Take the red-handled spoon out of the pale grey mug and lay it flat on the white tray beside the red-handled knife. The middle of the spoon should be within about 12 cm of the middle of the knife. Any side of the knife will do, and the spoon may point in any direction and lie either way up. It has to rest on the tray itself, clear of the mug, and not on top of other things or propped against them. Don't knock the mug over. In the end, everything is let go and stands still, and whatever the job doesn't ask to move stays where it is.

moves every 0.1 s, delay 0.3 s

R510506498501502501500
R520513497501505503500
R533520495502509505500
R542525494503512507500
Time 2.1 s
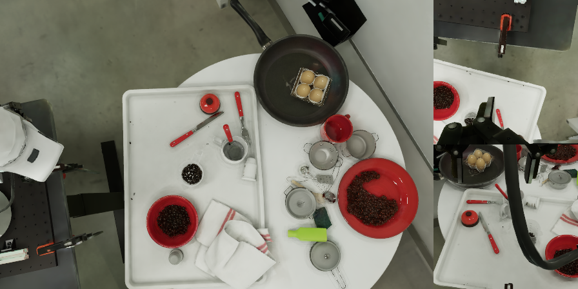C583 R414691271481598507470488595087e321592222

R547527495504514508500
R550528497504515509500
R550528498504515510500
R551528499504515510500
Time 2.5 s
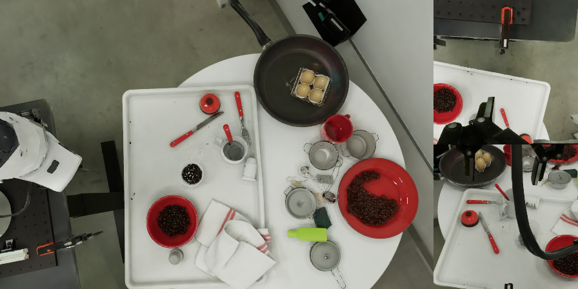C583 R422697268479597510480485597087e330588226

R551528499504515510500
R552528499504516509500
R551529499504516509500
R551529499504516508500
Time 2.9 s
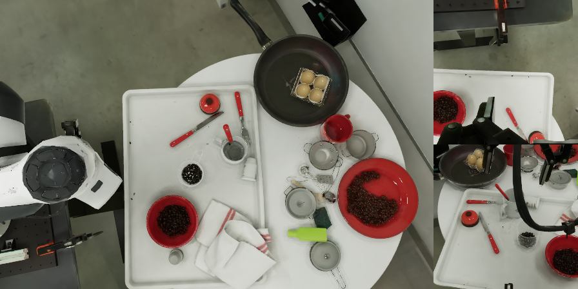C583 R433705267472594518496480598087e350583231

R551530499504516508500
R551530499503515508500
R551530499503515508500
R552531499503516509500
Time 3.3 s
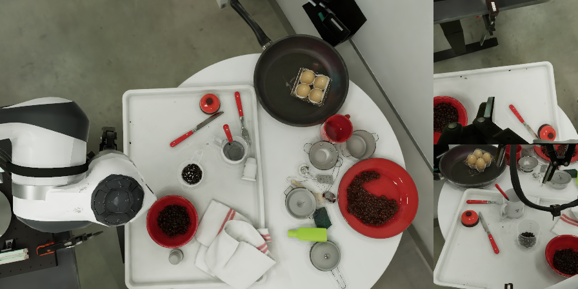C583 R446713266468591526513477596087e369584235

R551530499503516509500
R550530500504516509500
R548530500504516510500
R547529501504516510500
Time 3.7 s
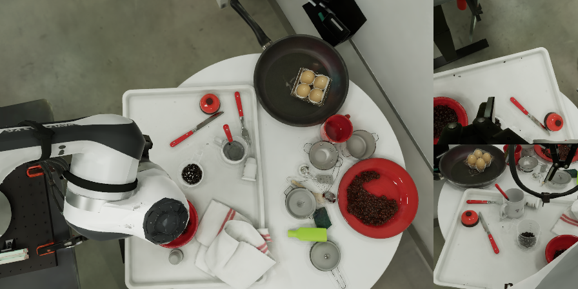C583 R458721265466588534528475593087e386589238

R546529501504516511500
R546529502504516511500
R546529502504516511500
R547530503504516510500
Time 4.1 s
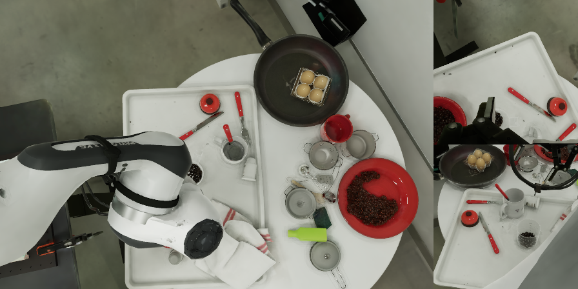C583 R471731264466584542544475586087e402597239

R547530504504516510500
R546530504505516510500
R545531506505516511500
R545531507505516511500
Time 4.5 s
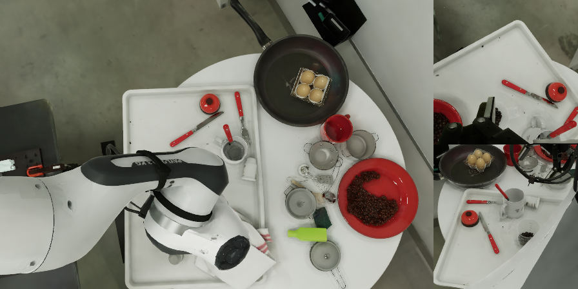C583 R482740264466580550559476577087e414608238

R545532508505516510500
R544533510505516510500
R543533511505516510500
R543533511505516510500
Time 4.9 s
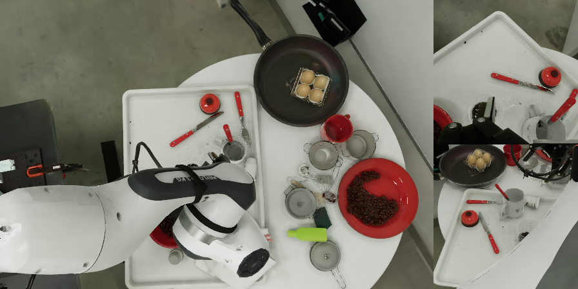C583 R493749264468575558572479566087e424620237

R541534513506516510500
R540535515506516510500
R537533515506515509500
R530524512505511508500
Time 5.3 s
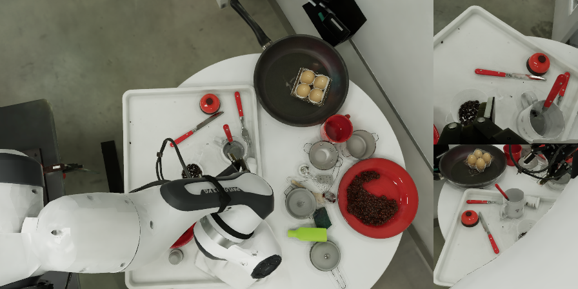C583 R504760267472571565583483554087e432634234

R525520513504509507500
R521516513503508506500
R519513513503507505500
R516511512503506504500
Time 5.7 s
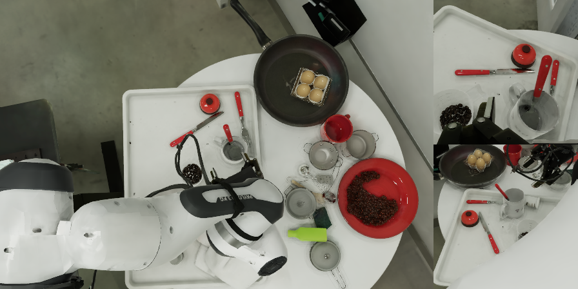C583 R511770270475567570589488543087e436647233

R514509510503506504500
R512507508503505503500
R511506507503505503500
R510505506503504503500
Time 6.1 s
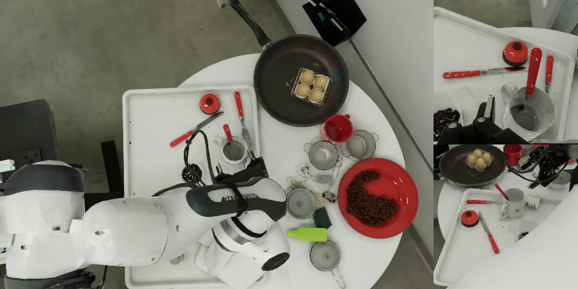C583 R514774273477565572592490538087e437655233

R510504506502504503500
R510504506502504503500
R508501506502504503500
R506499505502503502500
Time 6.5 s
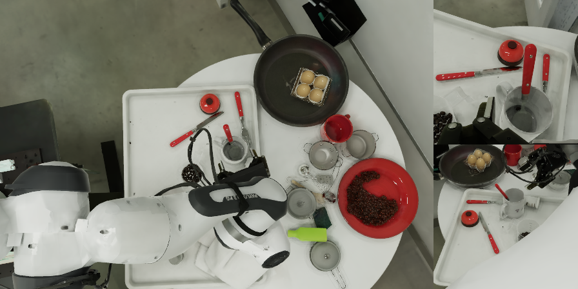C583 R516777274478564574593491535087e438659233

R505498503502502502500
R505497502502502501500
R505496502502502501500
R504496502502502502500
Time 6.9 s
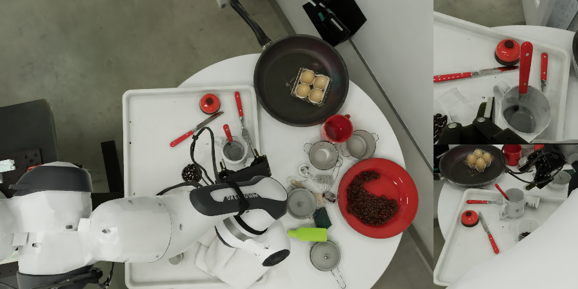C583 R517778275479564574594491534087e438661233

R503497502
R502498501
hold
hold
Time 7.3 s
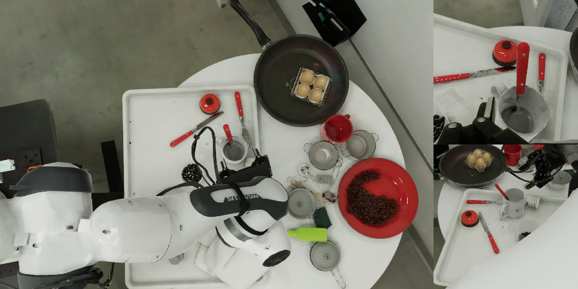C583 R518778275479563575594492533087e438661232

hold
hold
hold
hold
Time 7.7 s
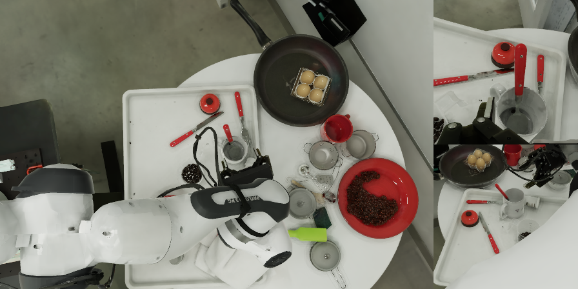C583 R518778276479562576594492532087e438662232

R494506508501499500465
R488513517503499501465
R484519525504499501467
R484523528504499501477
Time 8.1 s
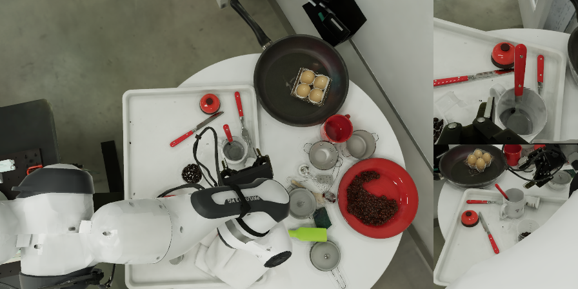C583 R518778276479562576594492532085e438663232

R486523525503498500486
R491519520502498499500
R496516516501499497500
R499514513500499497500
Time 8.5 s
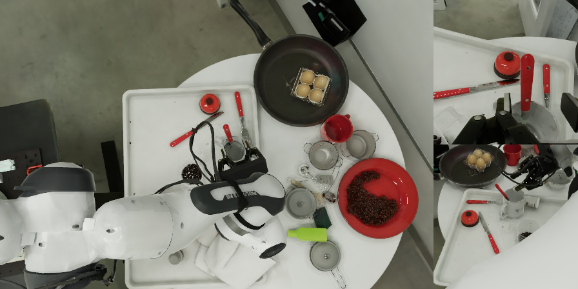C583 R513782283476557579595495532052e438666233

R500512511499499496500
R500512509499499496500
R501512508498500496500
R501512508498500496500
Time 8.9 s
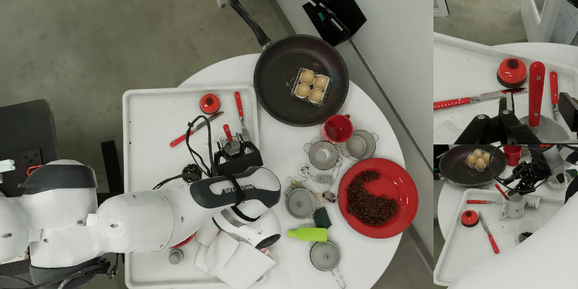C583 R511785288475555580594495533052e438669235

R501512508498500496500
R501512508498499496500
R501511506498499496500
R502509503498500496500
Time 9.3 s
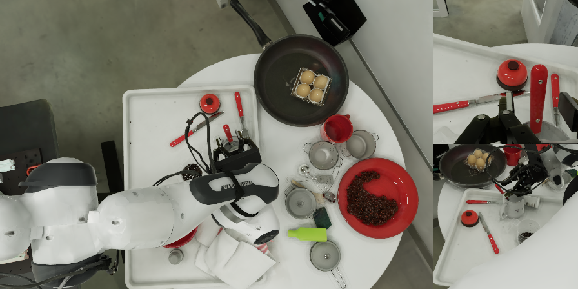C583 R510787290475555580594495533052e437670235

R503508501498500496500
R503507500498500496500
R503506500498500496460
R503506500498500496460
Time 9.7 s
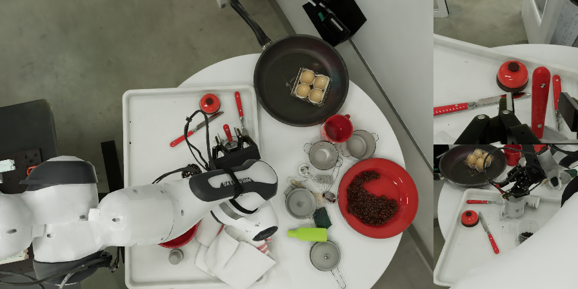C583 R510788292475555580594495533052e437671236

R501505501498499497460
R499504501499499498460
R498503501499499499469
R499501499499500500478
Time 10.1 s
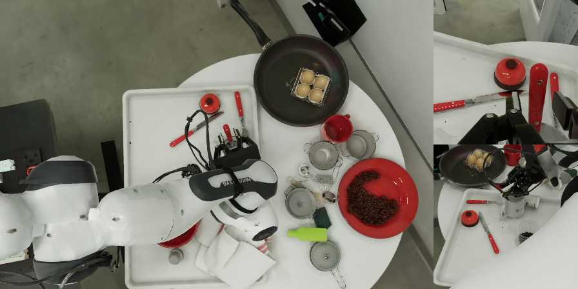C583 R511789292477556580594493533031e437671236

R499501498500500500484
R499501498500500500484
R499501498500500500484
R499501498
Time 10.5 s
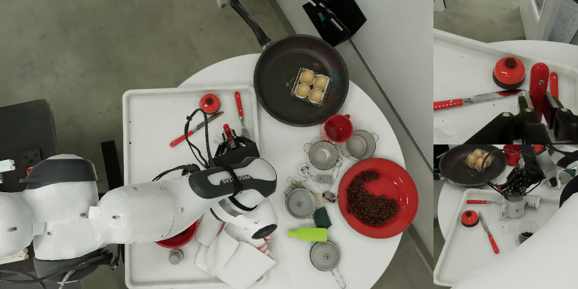C583 R511789292477556579594492533015e437671237

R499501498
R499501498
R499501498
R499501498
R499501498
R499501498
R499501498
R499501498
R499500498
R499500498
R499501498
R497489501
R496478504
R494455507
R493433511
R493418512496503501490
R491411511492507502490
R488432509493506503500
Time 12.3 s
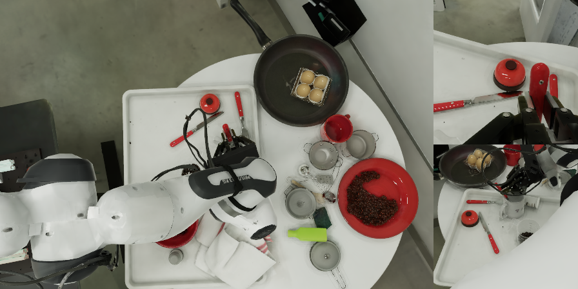C583 R511784293477556579594491533010e437664237

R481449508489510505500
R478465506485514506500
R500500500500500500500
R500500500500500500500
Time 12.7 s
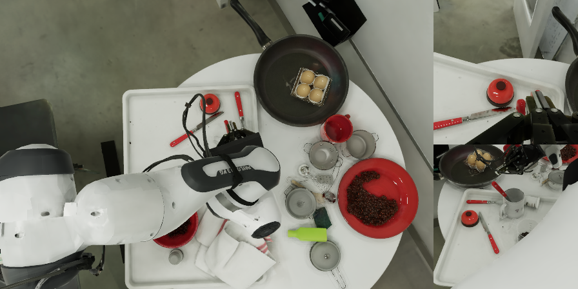C583 R512764295482561577595492529000e435646239

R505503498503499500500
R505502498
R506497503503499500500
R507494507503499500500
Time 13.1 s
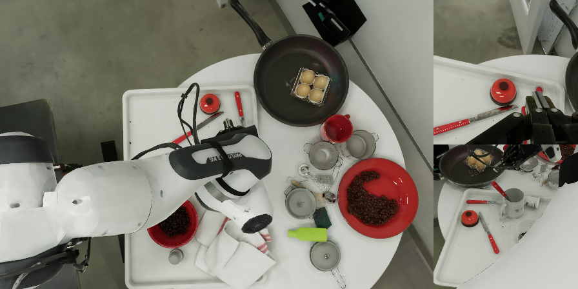C583 R510764294485566574597494525000e433638241

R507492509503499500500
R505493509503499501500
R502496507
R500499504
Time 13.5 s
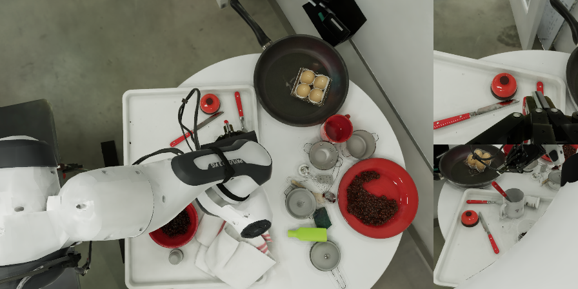C583 R511764293485565574597493525000e434640241

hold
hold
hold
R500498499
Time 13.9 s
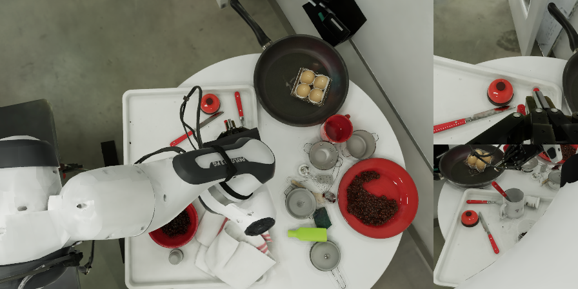C583 R511764295484564576596493526000e434640241

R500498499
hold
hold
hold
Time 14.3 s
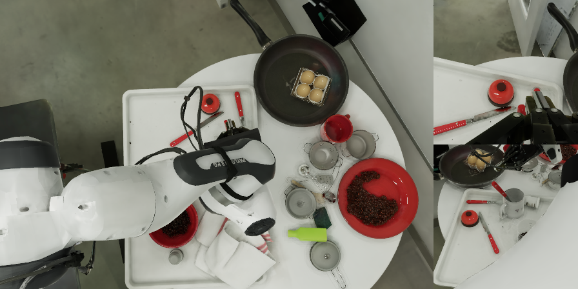C583 R512764295484563576597494525000e434641240

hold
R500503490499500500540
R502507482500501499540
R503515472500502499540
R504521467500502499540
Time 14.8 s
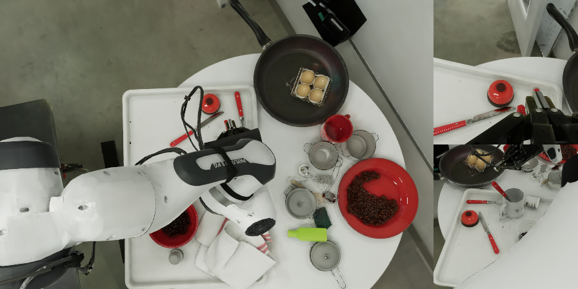C583 R512763295484563576597494525002e434641240

R503524467501501498540
R502520477501500497540
R502519483501499497540
R502517489500499497540
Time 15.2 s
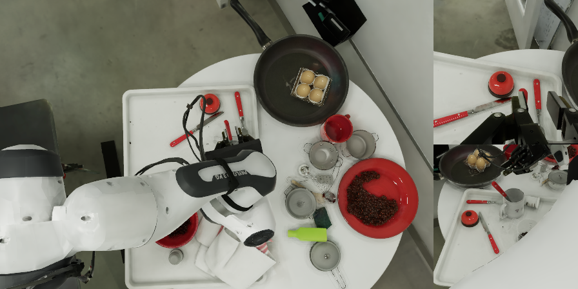C583 R513767287487563576598495521037e435643237

R502516492500499497533
R502515492500499497524
R502515492500499497515
R503514491500499497507
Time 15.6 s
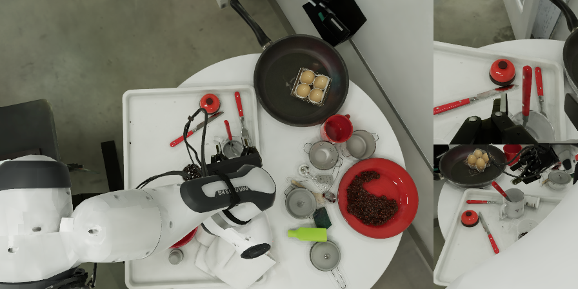C583 R512771282488563577598494521072e436646234

R503513491500500497500
R503513491500500497500
R503512492500500497500
R503510494500499497500
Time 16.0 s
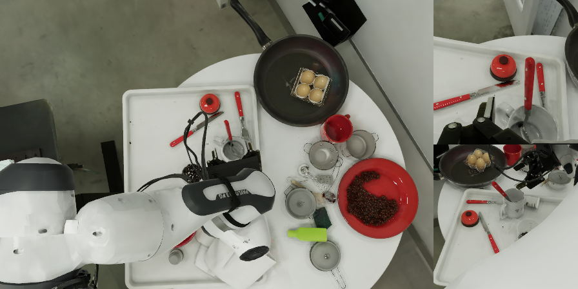C583 R512774280488563577598494520087e436648233

R503507496500499497500
R503506498500499497500
R502504498500499497500
R502504499500499497500
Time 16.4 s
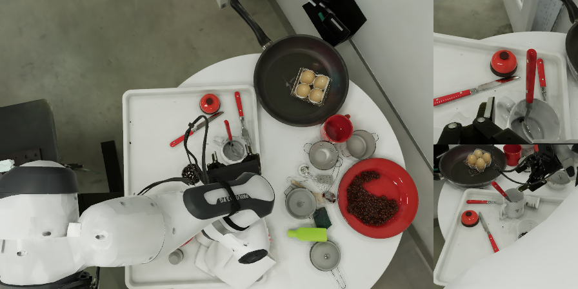C583 R512776279488562577598494520087e436649232

R502504499500499497500
R502504499
R502503499
R502502500
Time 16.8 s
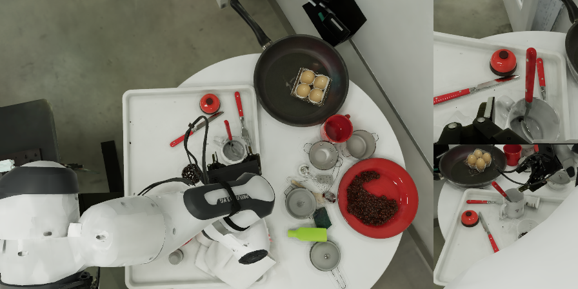C583 R512776279488562577598493521087e436650232

hold
hold
hold
hold
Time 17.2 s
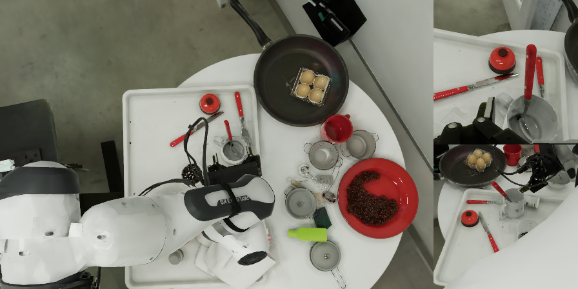C583 R513777278489562577597491521087e437650232

hold
hold
hold
hold
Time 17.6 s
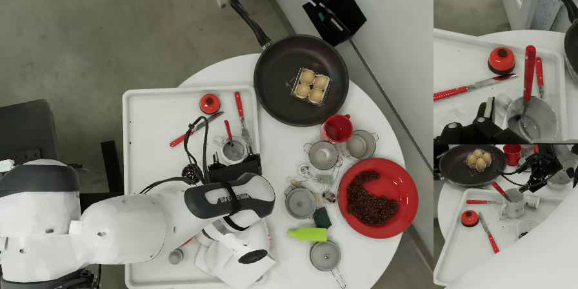C583 R513777279489563577597491521087e437651233

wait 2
R502503508499496503461
R504506516498491506461
R501513525497485510463
R498520527496482511473
R497523524496483510482
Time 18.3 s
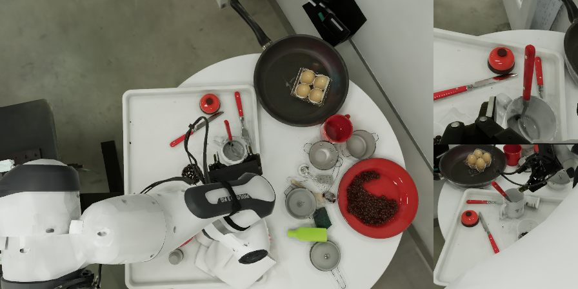C583 R513777280487562577597492523075e437653234

R496525518496487508491
R496522512497491506500
R497518507498494505500
R497513504498496504500
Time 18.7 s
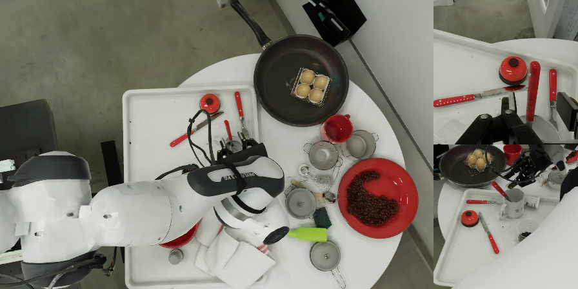C583 R512780289470562573593500538047e437664238

R498509501498497503500
R498507501498498502500
R497506501498498502500
R496506502498498502500
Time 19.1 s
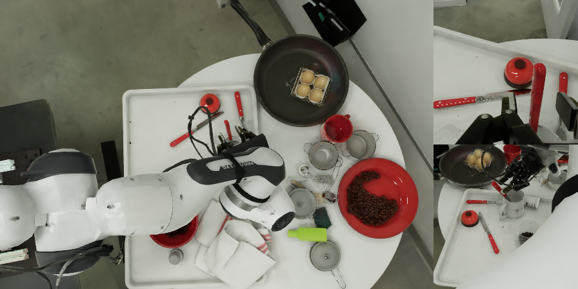C583 R511785292465561571591503542047e437674240

R495506503498499502500
R496504501498499502500
R497503499498499502500
R499501498498499502500
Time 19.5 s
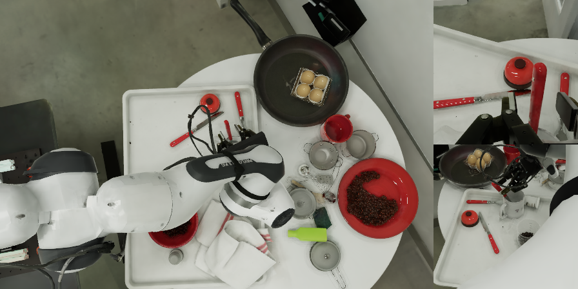C583 R511787294465561571590503542047e437676240

R499501497
R499501496498500502460
R498501496498499502460
R498501497498499502460
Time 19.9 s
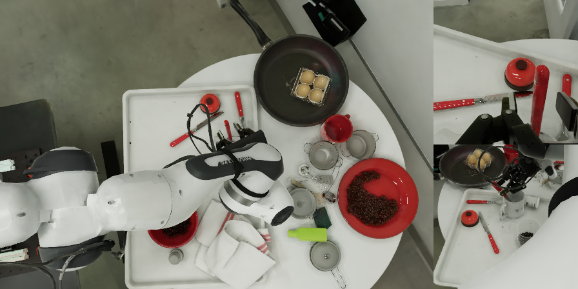C583 R510787294465561571590503543047e436677241

R499500498499500501464
R500499499500500501474
R500499500500500500483
R500499500501500500489
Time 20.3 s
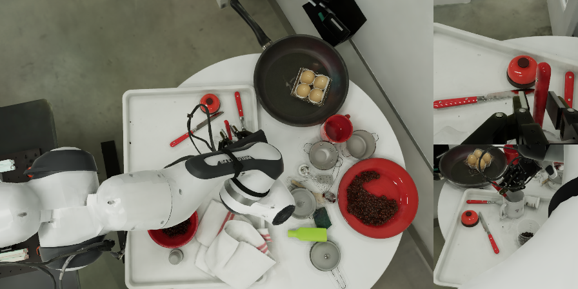C583 R510788293463563569590505543017e436677241

R500499500501500500490
R500499500501500500490
hold
hold
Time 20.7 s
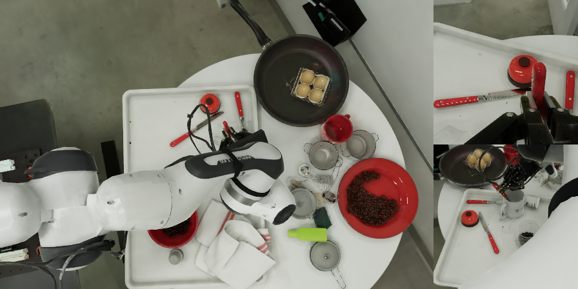C583 R510788293463562569590506543010e436677241

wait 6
R499491501
R499482503
R498463504
R496447505
R493429504
R490418503
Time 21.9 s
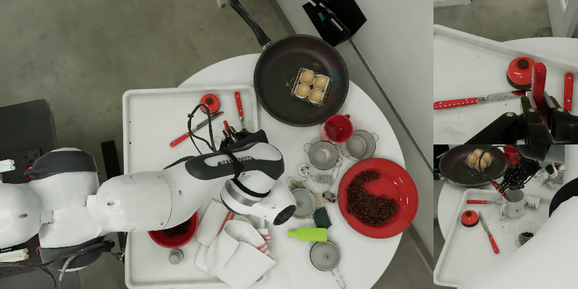C583 R511785294463562570590505543010e437674241

R485424502493506500490
R480435501488511499490
R473458502483517497490
R467477502480520495490
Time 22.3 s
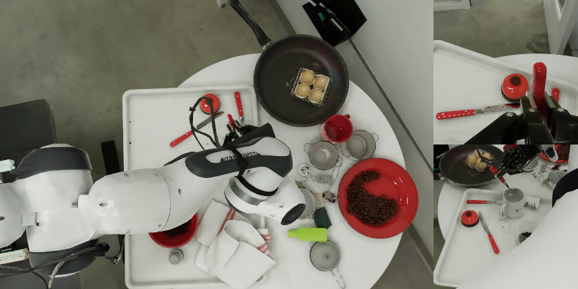C583 R513766296464562570590503544010e436659242

R459490502478522495490
R455496499477523495490
R452496497477523495490
R453493495477523494490
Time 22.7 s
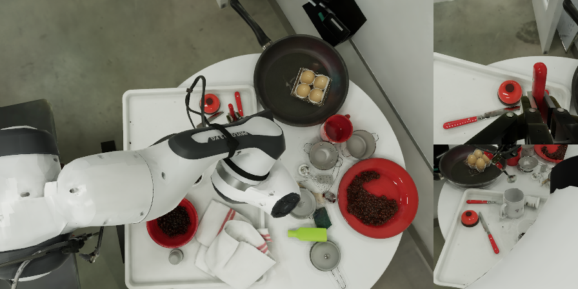C583 R511757300477573564595505529010e432637247

R454494494478523493490
R455496494478523493490
R455504493478523493490
R457511492478523493490
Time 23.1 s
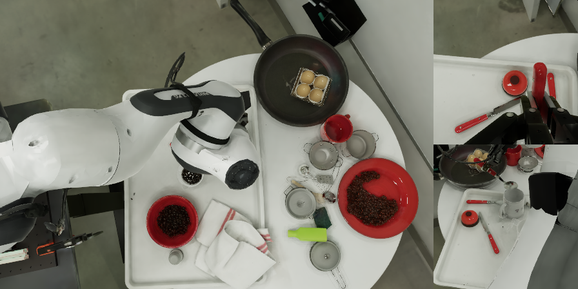C583 R502759304492586551599503509010e423623257

R460520491479523493490
R463527491480522492490
R473522488484518493490
R478527487485516493490
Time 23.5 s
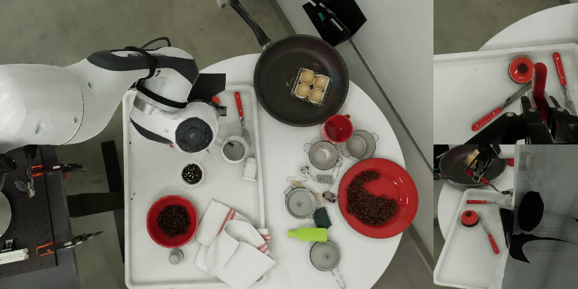C583 R491763307506594533599498490010e414618267

R483531487485516493490
R486532486486516493490
R485536489485516493490
R487538492484516492490
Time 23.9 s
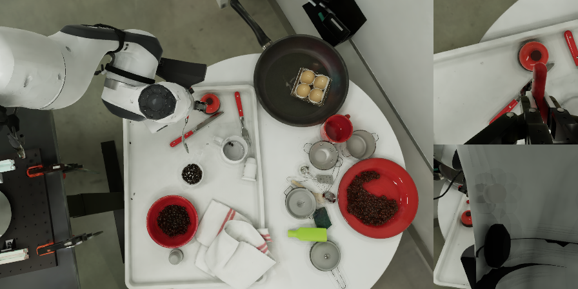C583 R482772309513598518597492476010e408622279

R492535493485515491490
R496537494484514490490
R499539494483515489490
R503534493485513490490
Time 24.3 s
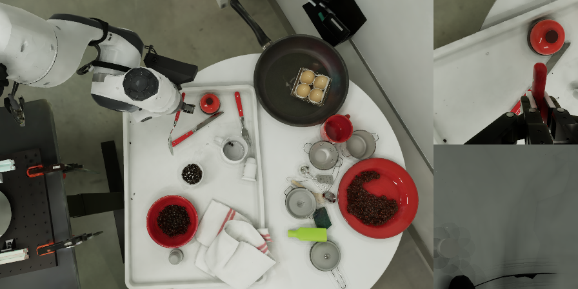C583 R474784309516599503592486464010e401632293

R506536494484514490490
R509534494485513491490
R512529494486513491490
R515525495489510492490
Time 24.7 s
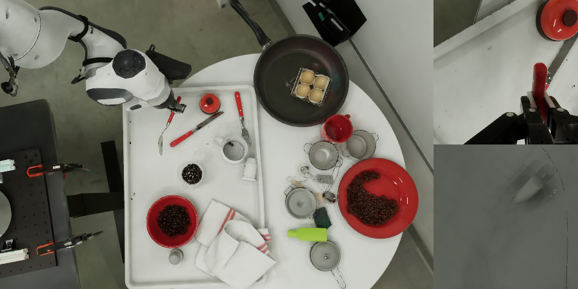C583 R470796309521597486586475455010e388647306

R516519495492508493490
R516514496494506494490
R515508496495505495490e488530502
R514504498496504495490
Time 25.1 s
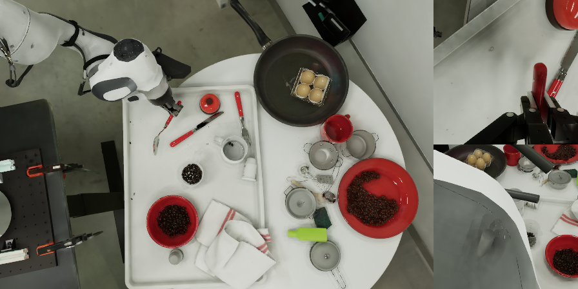C583 R469807308522593472579466450010e378663312

R512501499497503495490
R510501500498503495490
R509501500498503496490
R509500500498503496490
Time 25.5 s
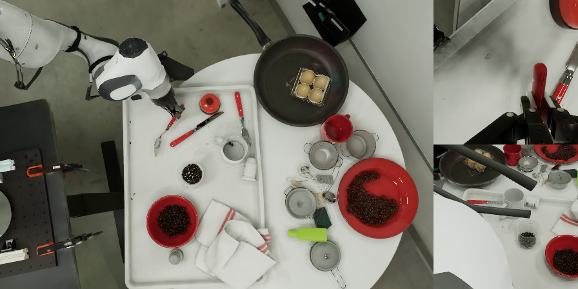C583 R470812307523591466577462449010e376672312

R510497500499503496490
R510494500499502496490
R510491499500501497490e492505501
R509489499500501497490
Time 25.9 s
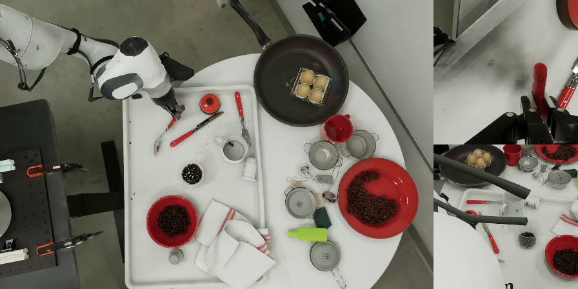C583 R470815308523590464575460448010e375676312

R509489500500501497490
R508489501
R506491500
R503494500
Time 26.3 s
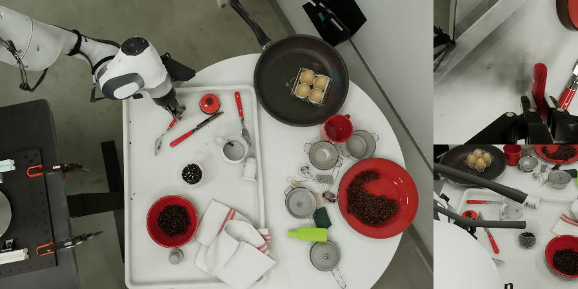C583 R471815307524590463575459448010e374678312

R501497498
R499498497
R499499497
R499499497
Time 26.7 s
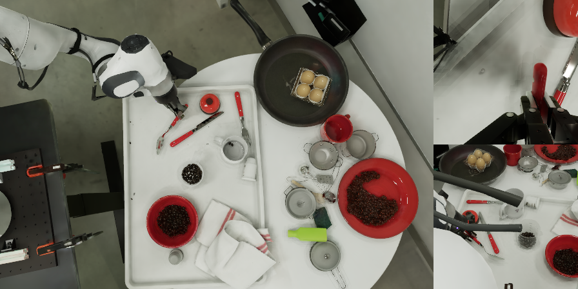C583 R473813308526589463573457447010e373678312

R499499498
hold
hold
hold
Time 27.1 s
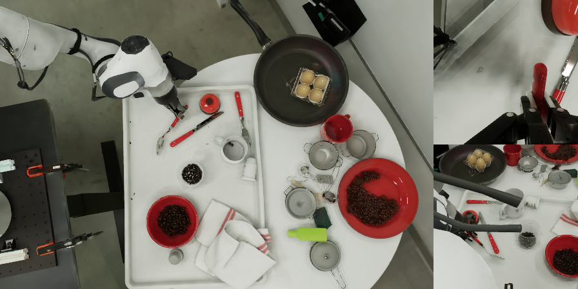C583 R473813307525589463574457447010e372679312

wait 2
R501502502
R501505502
R502507503
R502509503
R503512504
R504514504
R504516504
R504517504
R504518504
R503518503
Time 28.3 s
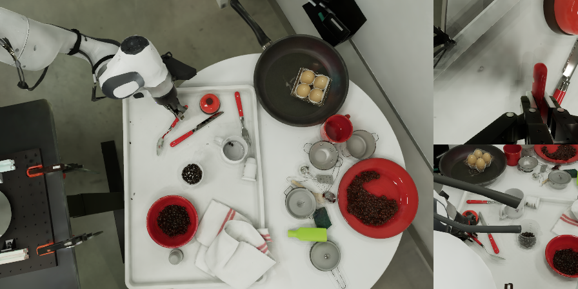C583 R473814307526589463574457448010e372680312

R503518503
R503518503502502500490
R502518504502503500490
R502519504502503500490
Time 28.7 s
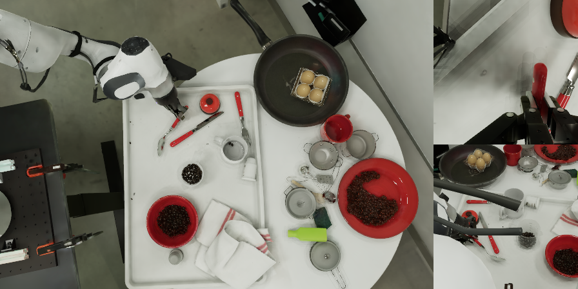C583 R473816307526589463575457450010e372682312

R502520504502503500490
R501522504502503500490
R501523504502503500490
R500500500500500500490
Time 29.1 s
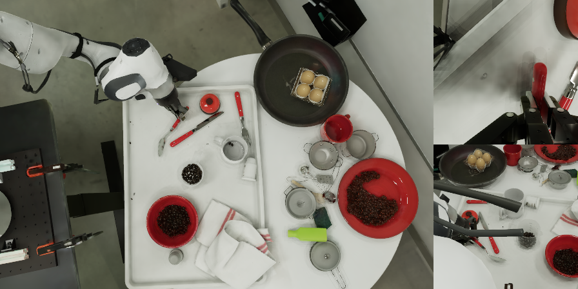C583 R473818307526589463575457450010e373683311

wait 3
R500500500500500500531
R500500500500500500531
R500500500500500500530
R498502501500500501521
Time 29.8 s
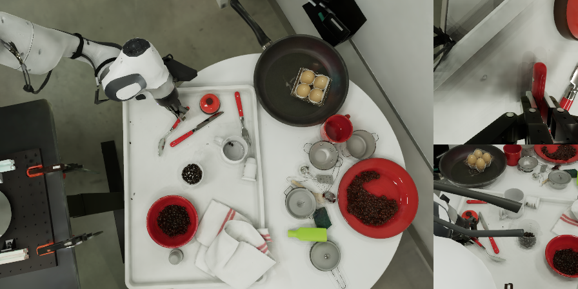C583 R474818307527589463575456450010e373683311

R496504502500500501513
R495505502
R495506502
R495505502
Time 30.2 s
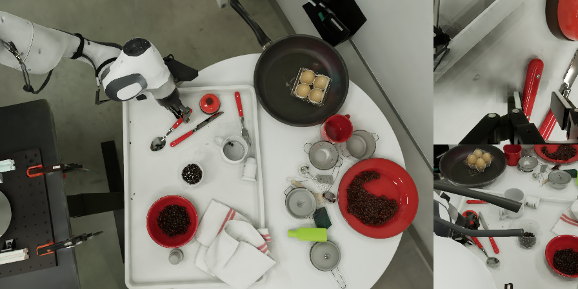C583 R475817307527588462574456450041e373683311

R495505502
R495505502
R495505502
R495505502
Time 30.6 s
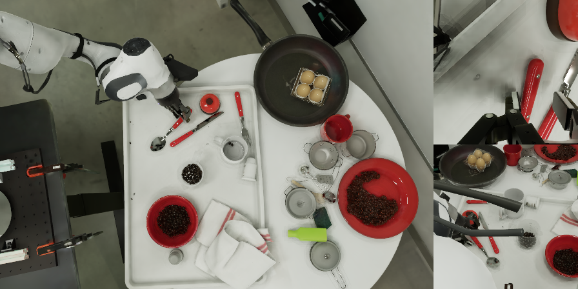C583 R475817307527588462575456451041e373682312

R495505502
R494497503
R493488505
R490468509
R490447511
R489429512500501500540
R488418511500501501540
R489436505499501502540
R490457498499501502535e482469503
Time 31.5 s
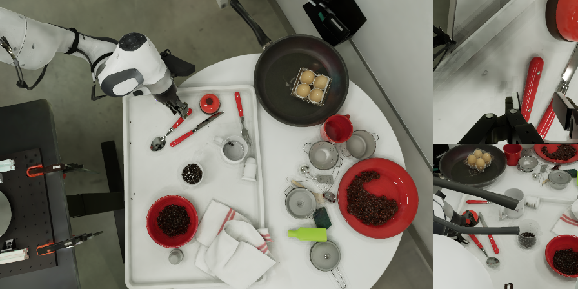C583 R473809311528589463575456450043e370676313

R494478493499501502526e489484501
R499489490499501500518
R502493492499501500509
R504494496
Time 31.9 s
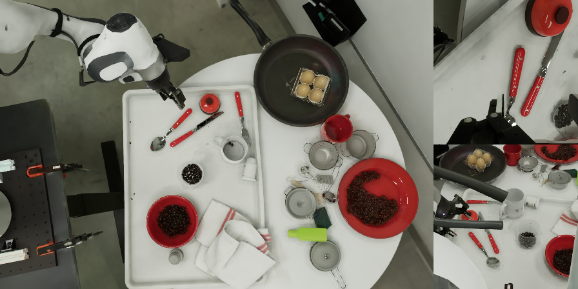C583 R469794314527589464575457450078e364665315

R504494499
R503495501
R502497502
hold
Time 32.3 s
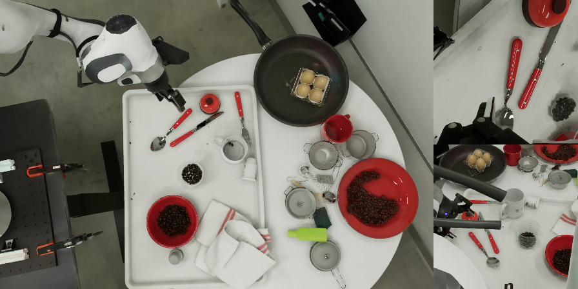C583 R470793312526589463575457450087e363664315

hold
hold
R501502499
R501502499
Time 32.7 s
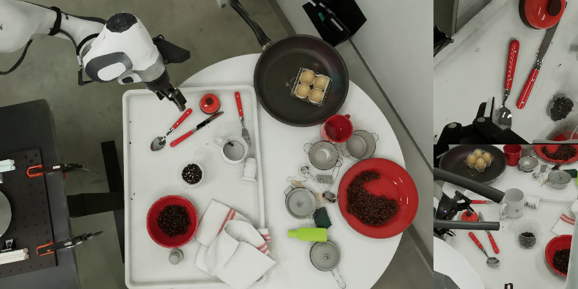C583 R470792312526589463575457449087e363664315

R501501499
hold
hold
hold
hold
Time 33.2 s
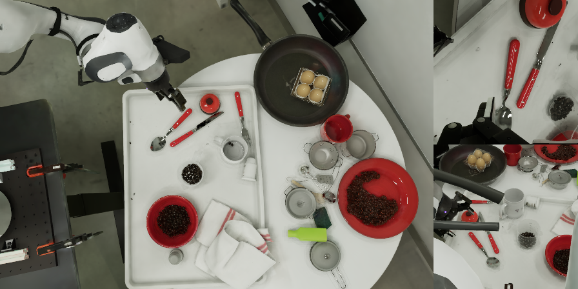C583 R470792312526589463575457449087e363664315

hold
hold
hold
hold
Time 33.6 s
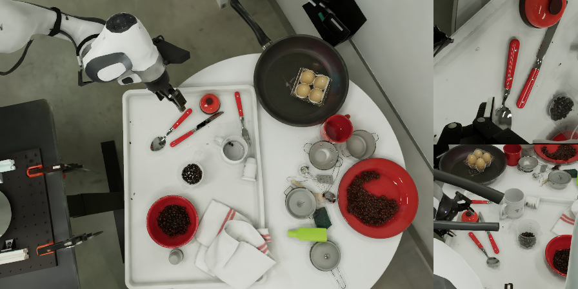C583 R470792312526589463575457449087e363664315

hold
hold
hold
hold
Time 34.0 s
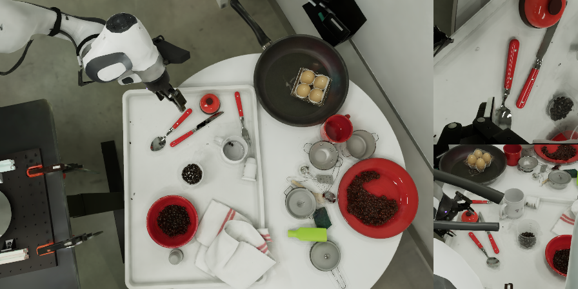C583 R470792312526589463575457449087e363664315

hold
hold
hold
hold
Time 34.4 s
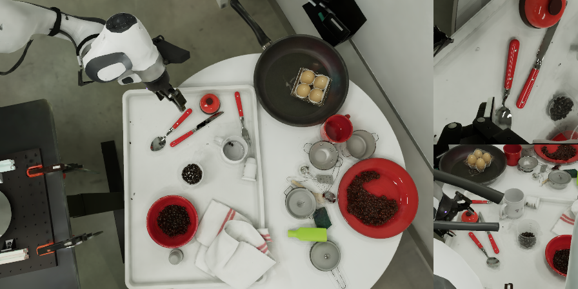C583 R470792312526589463575457450087e363664315

done
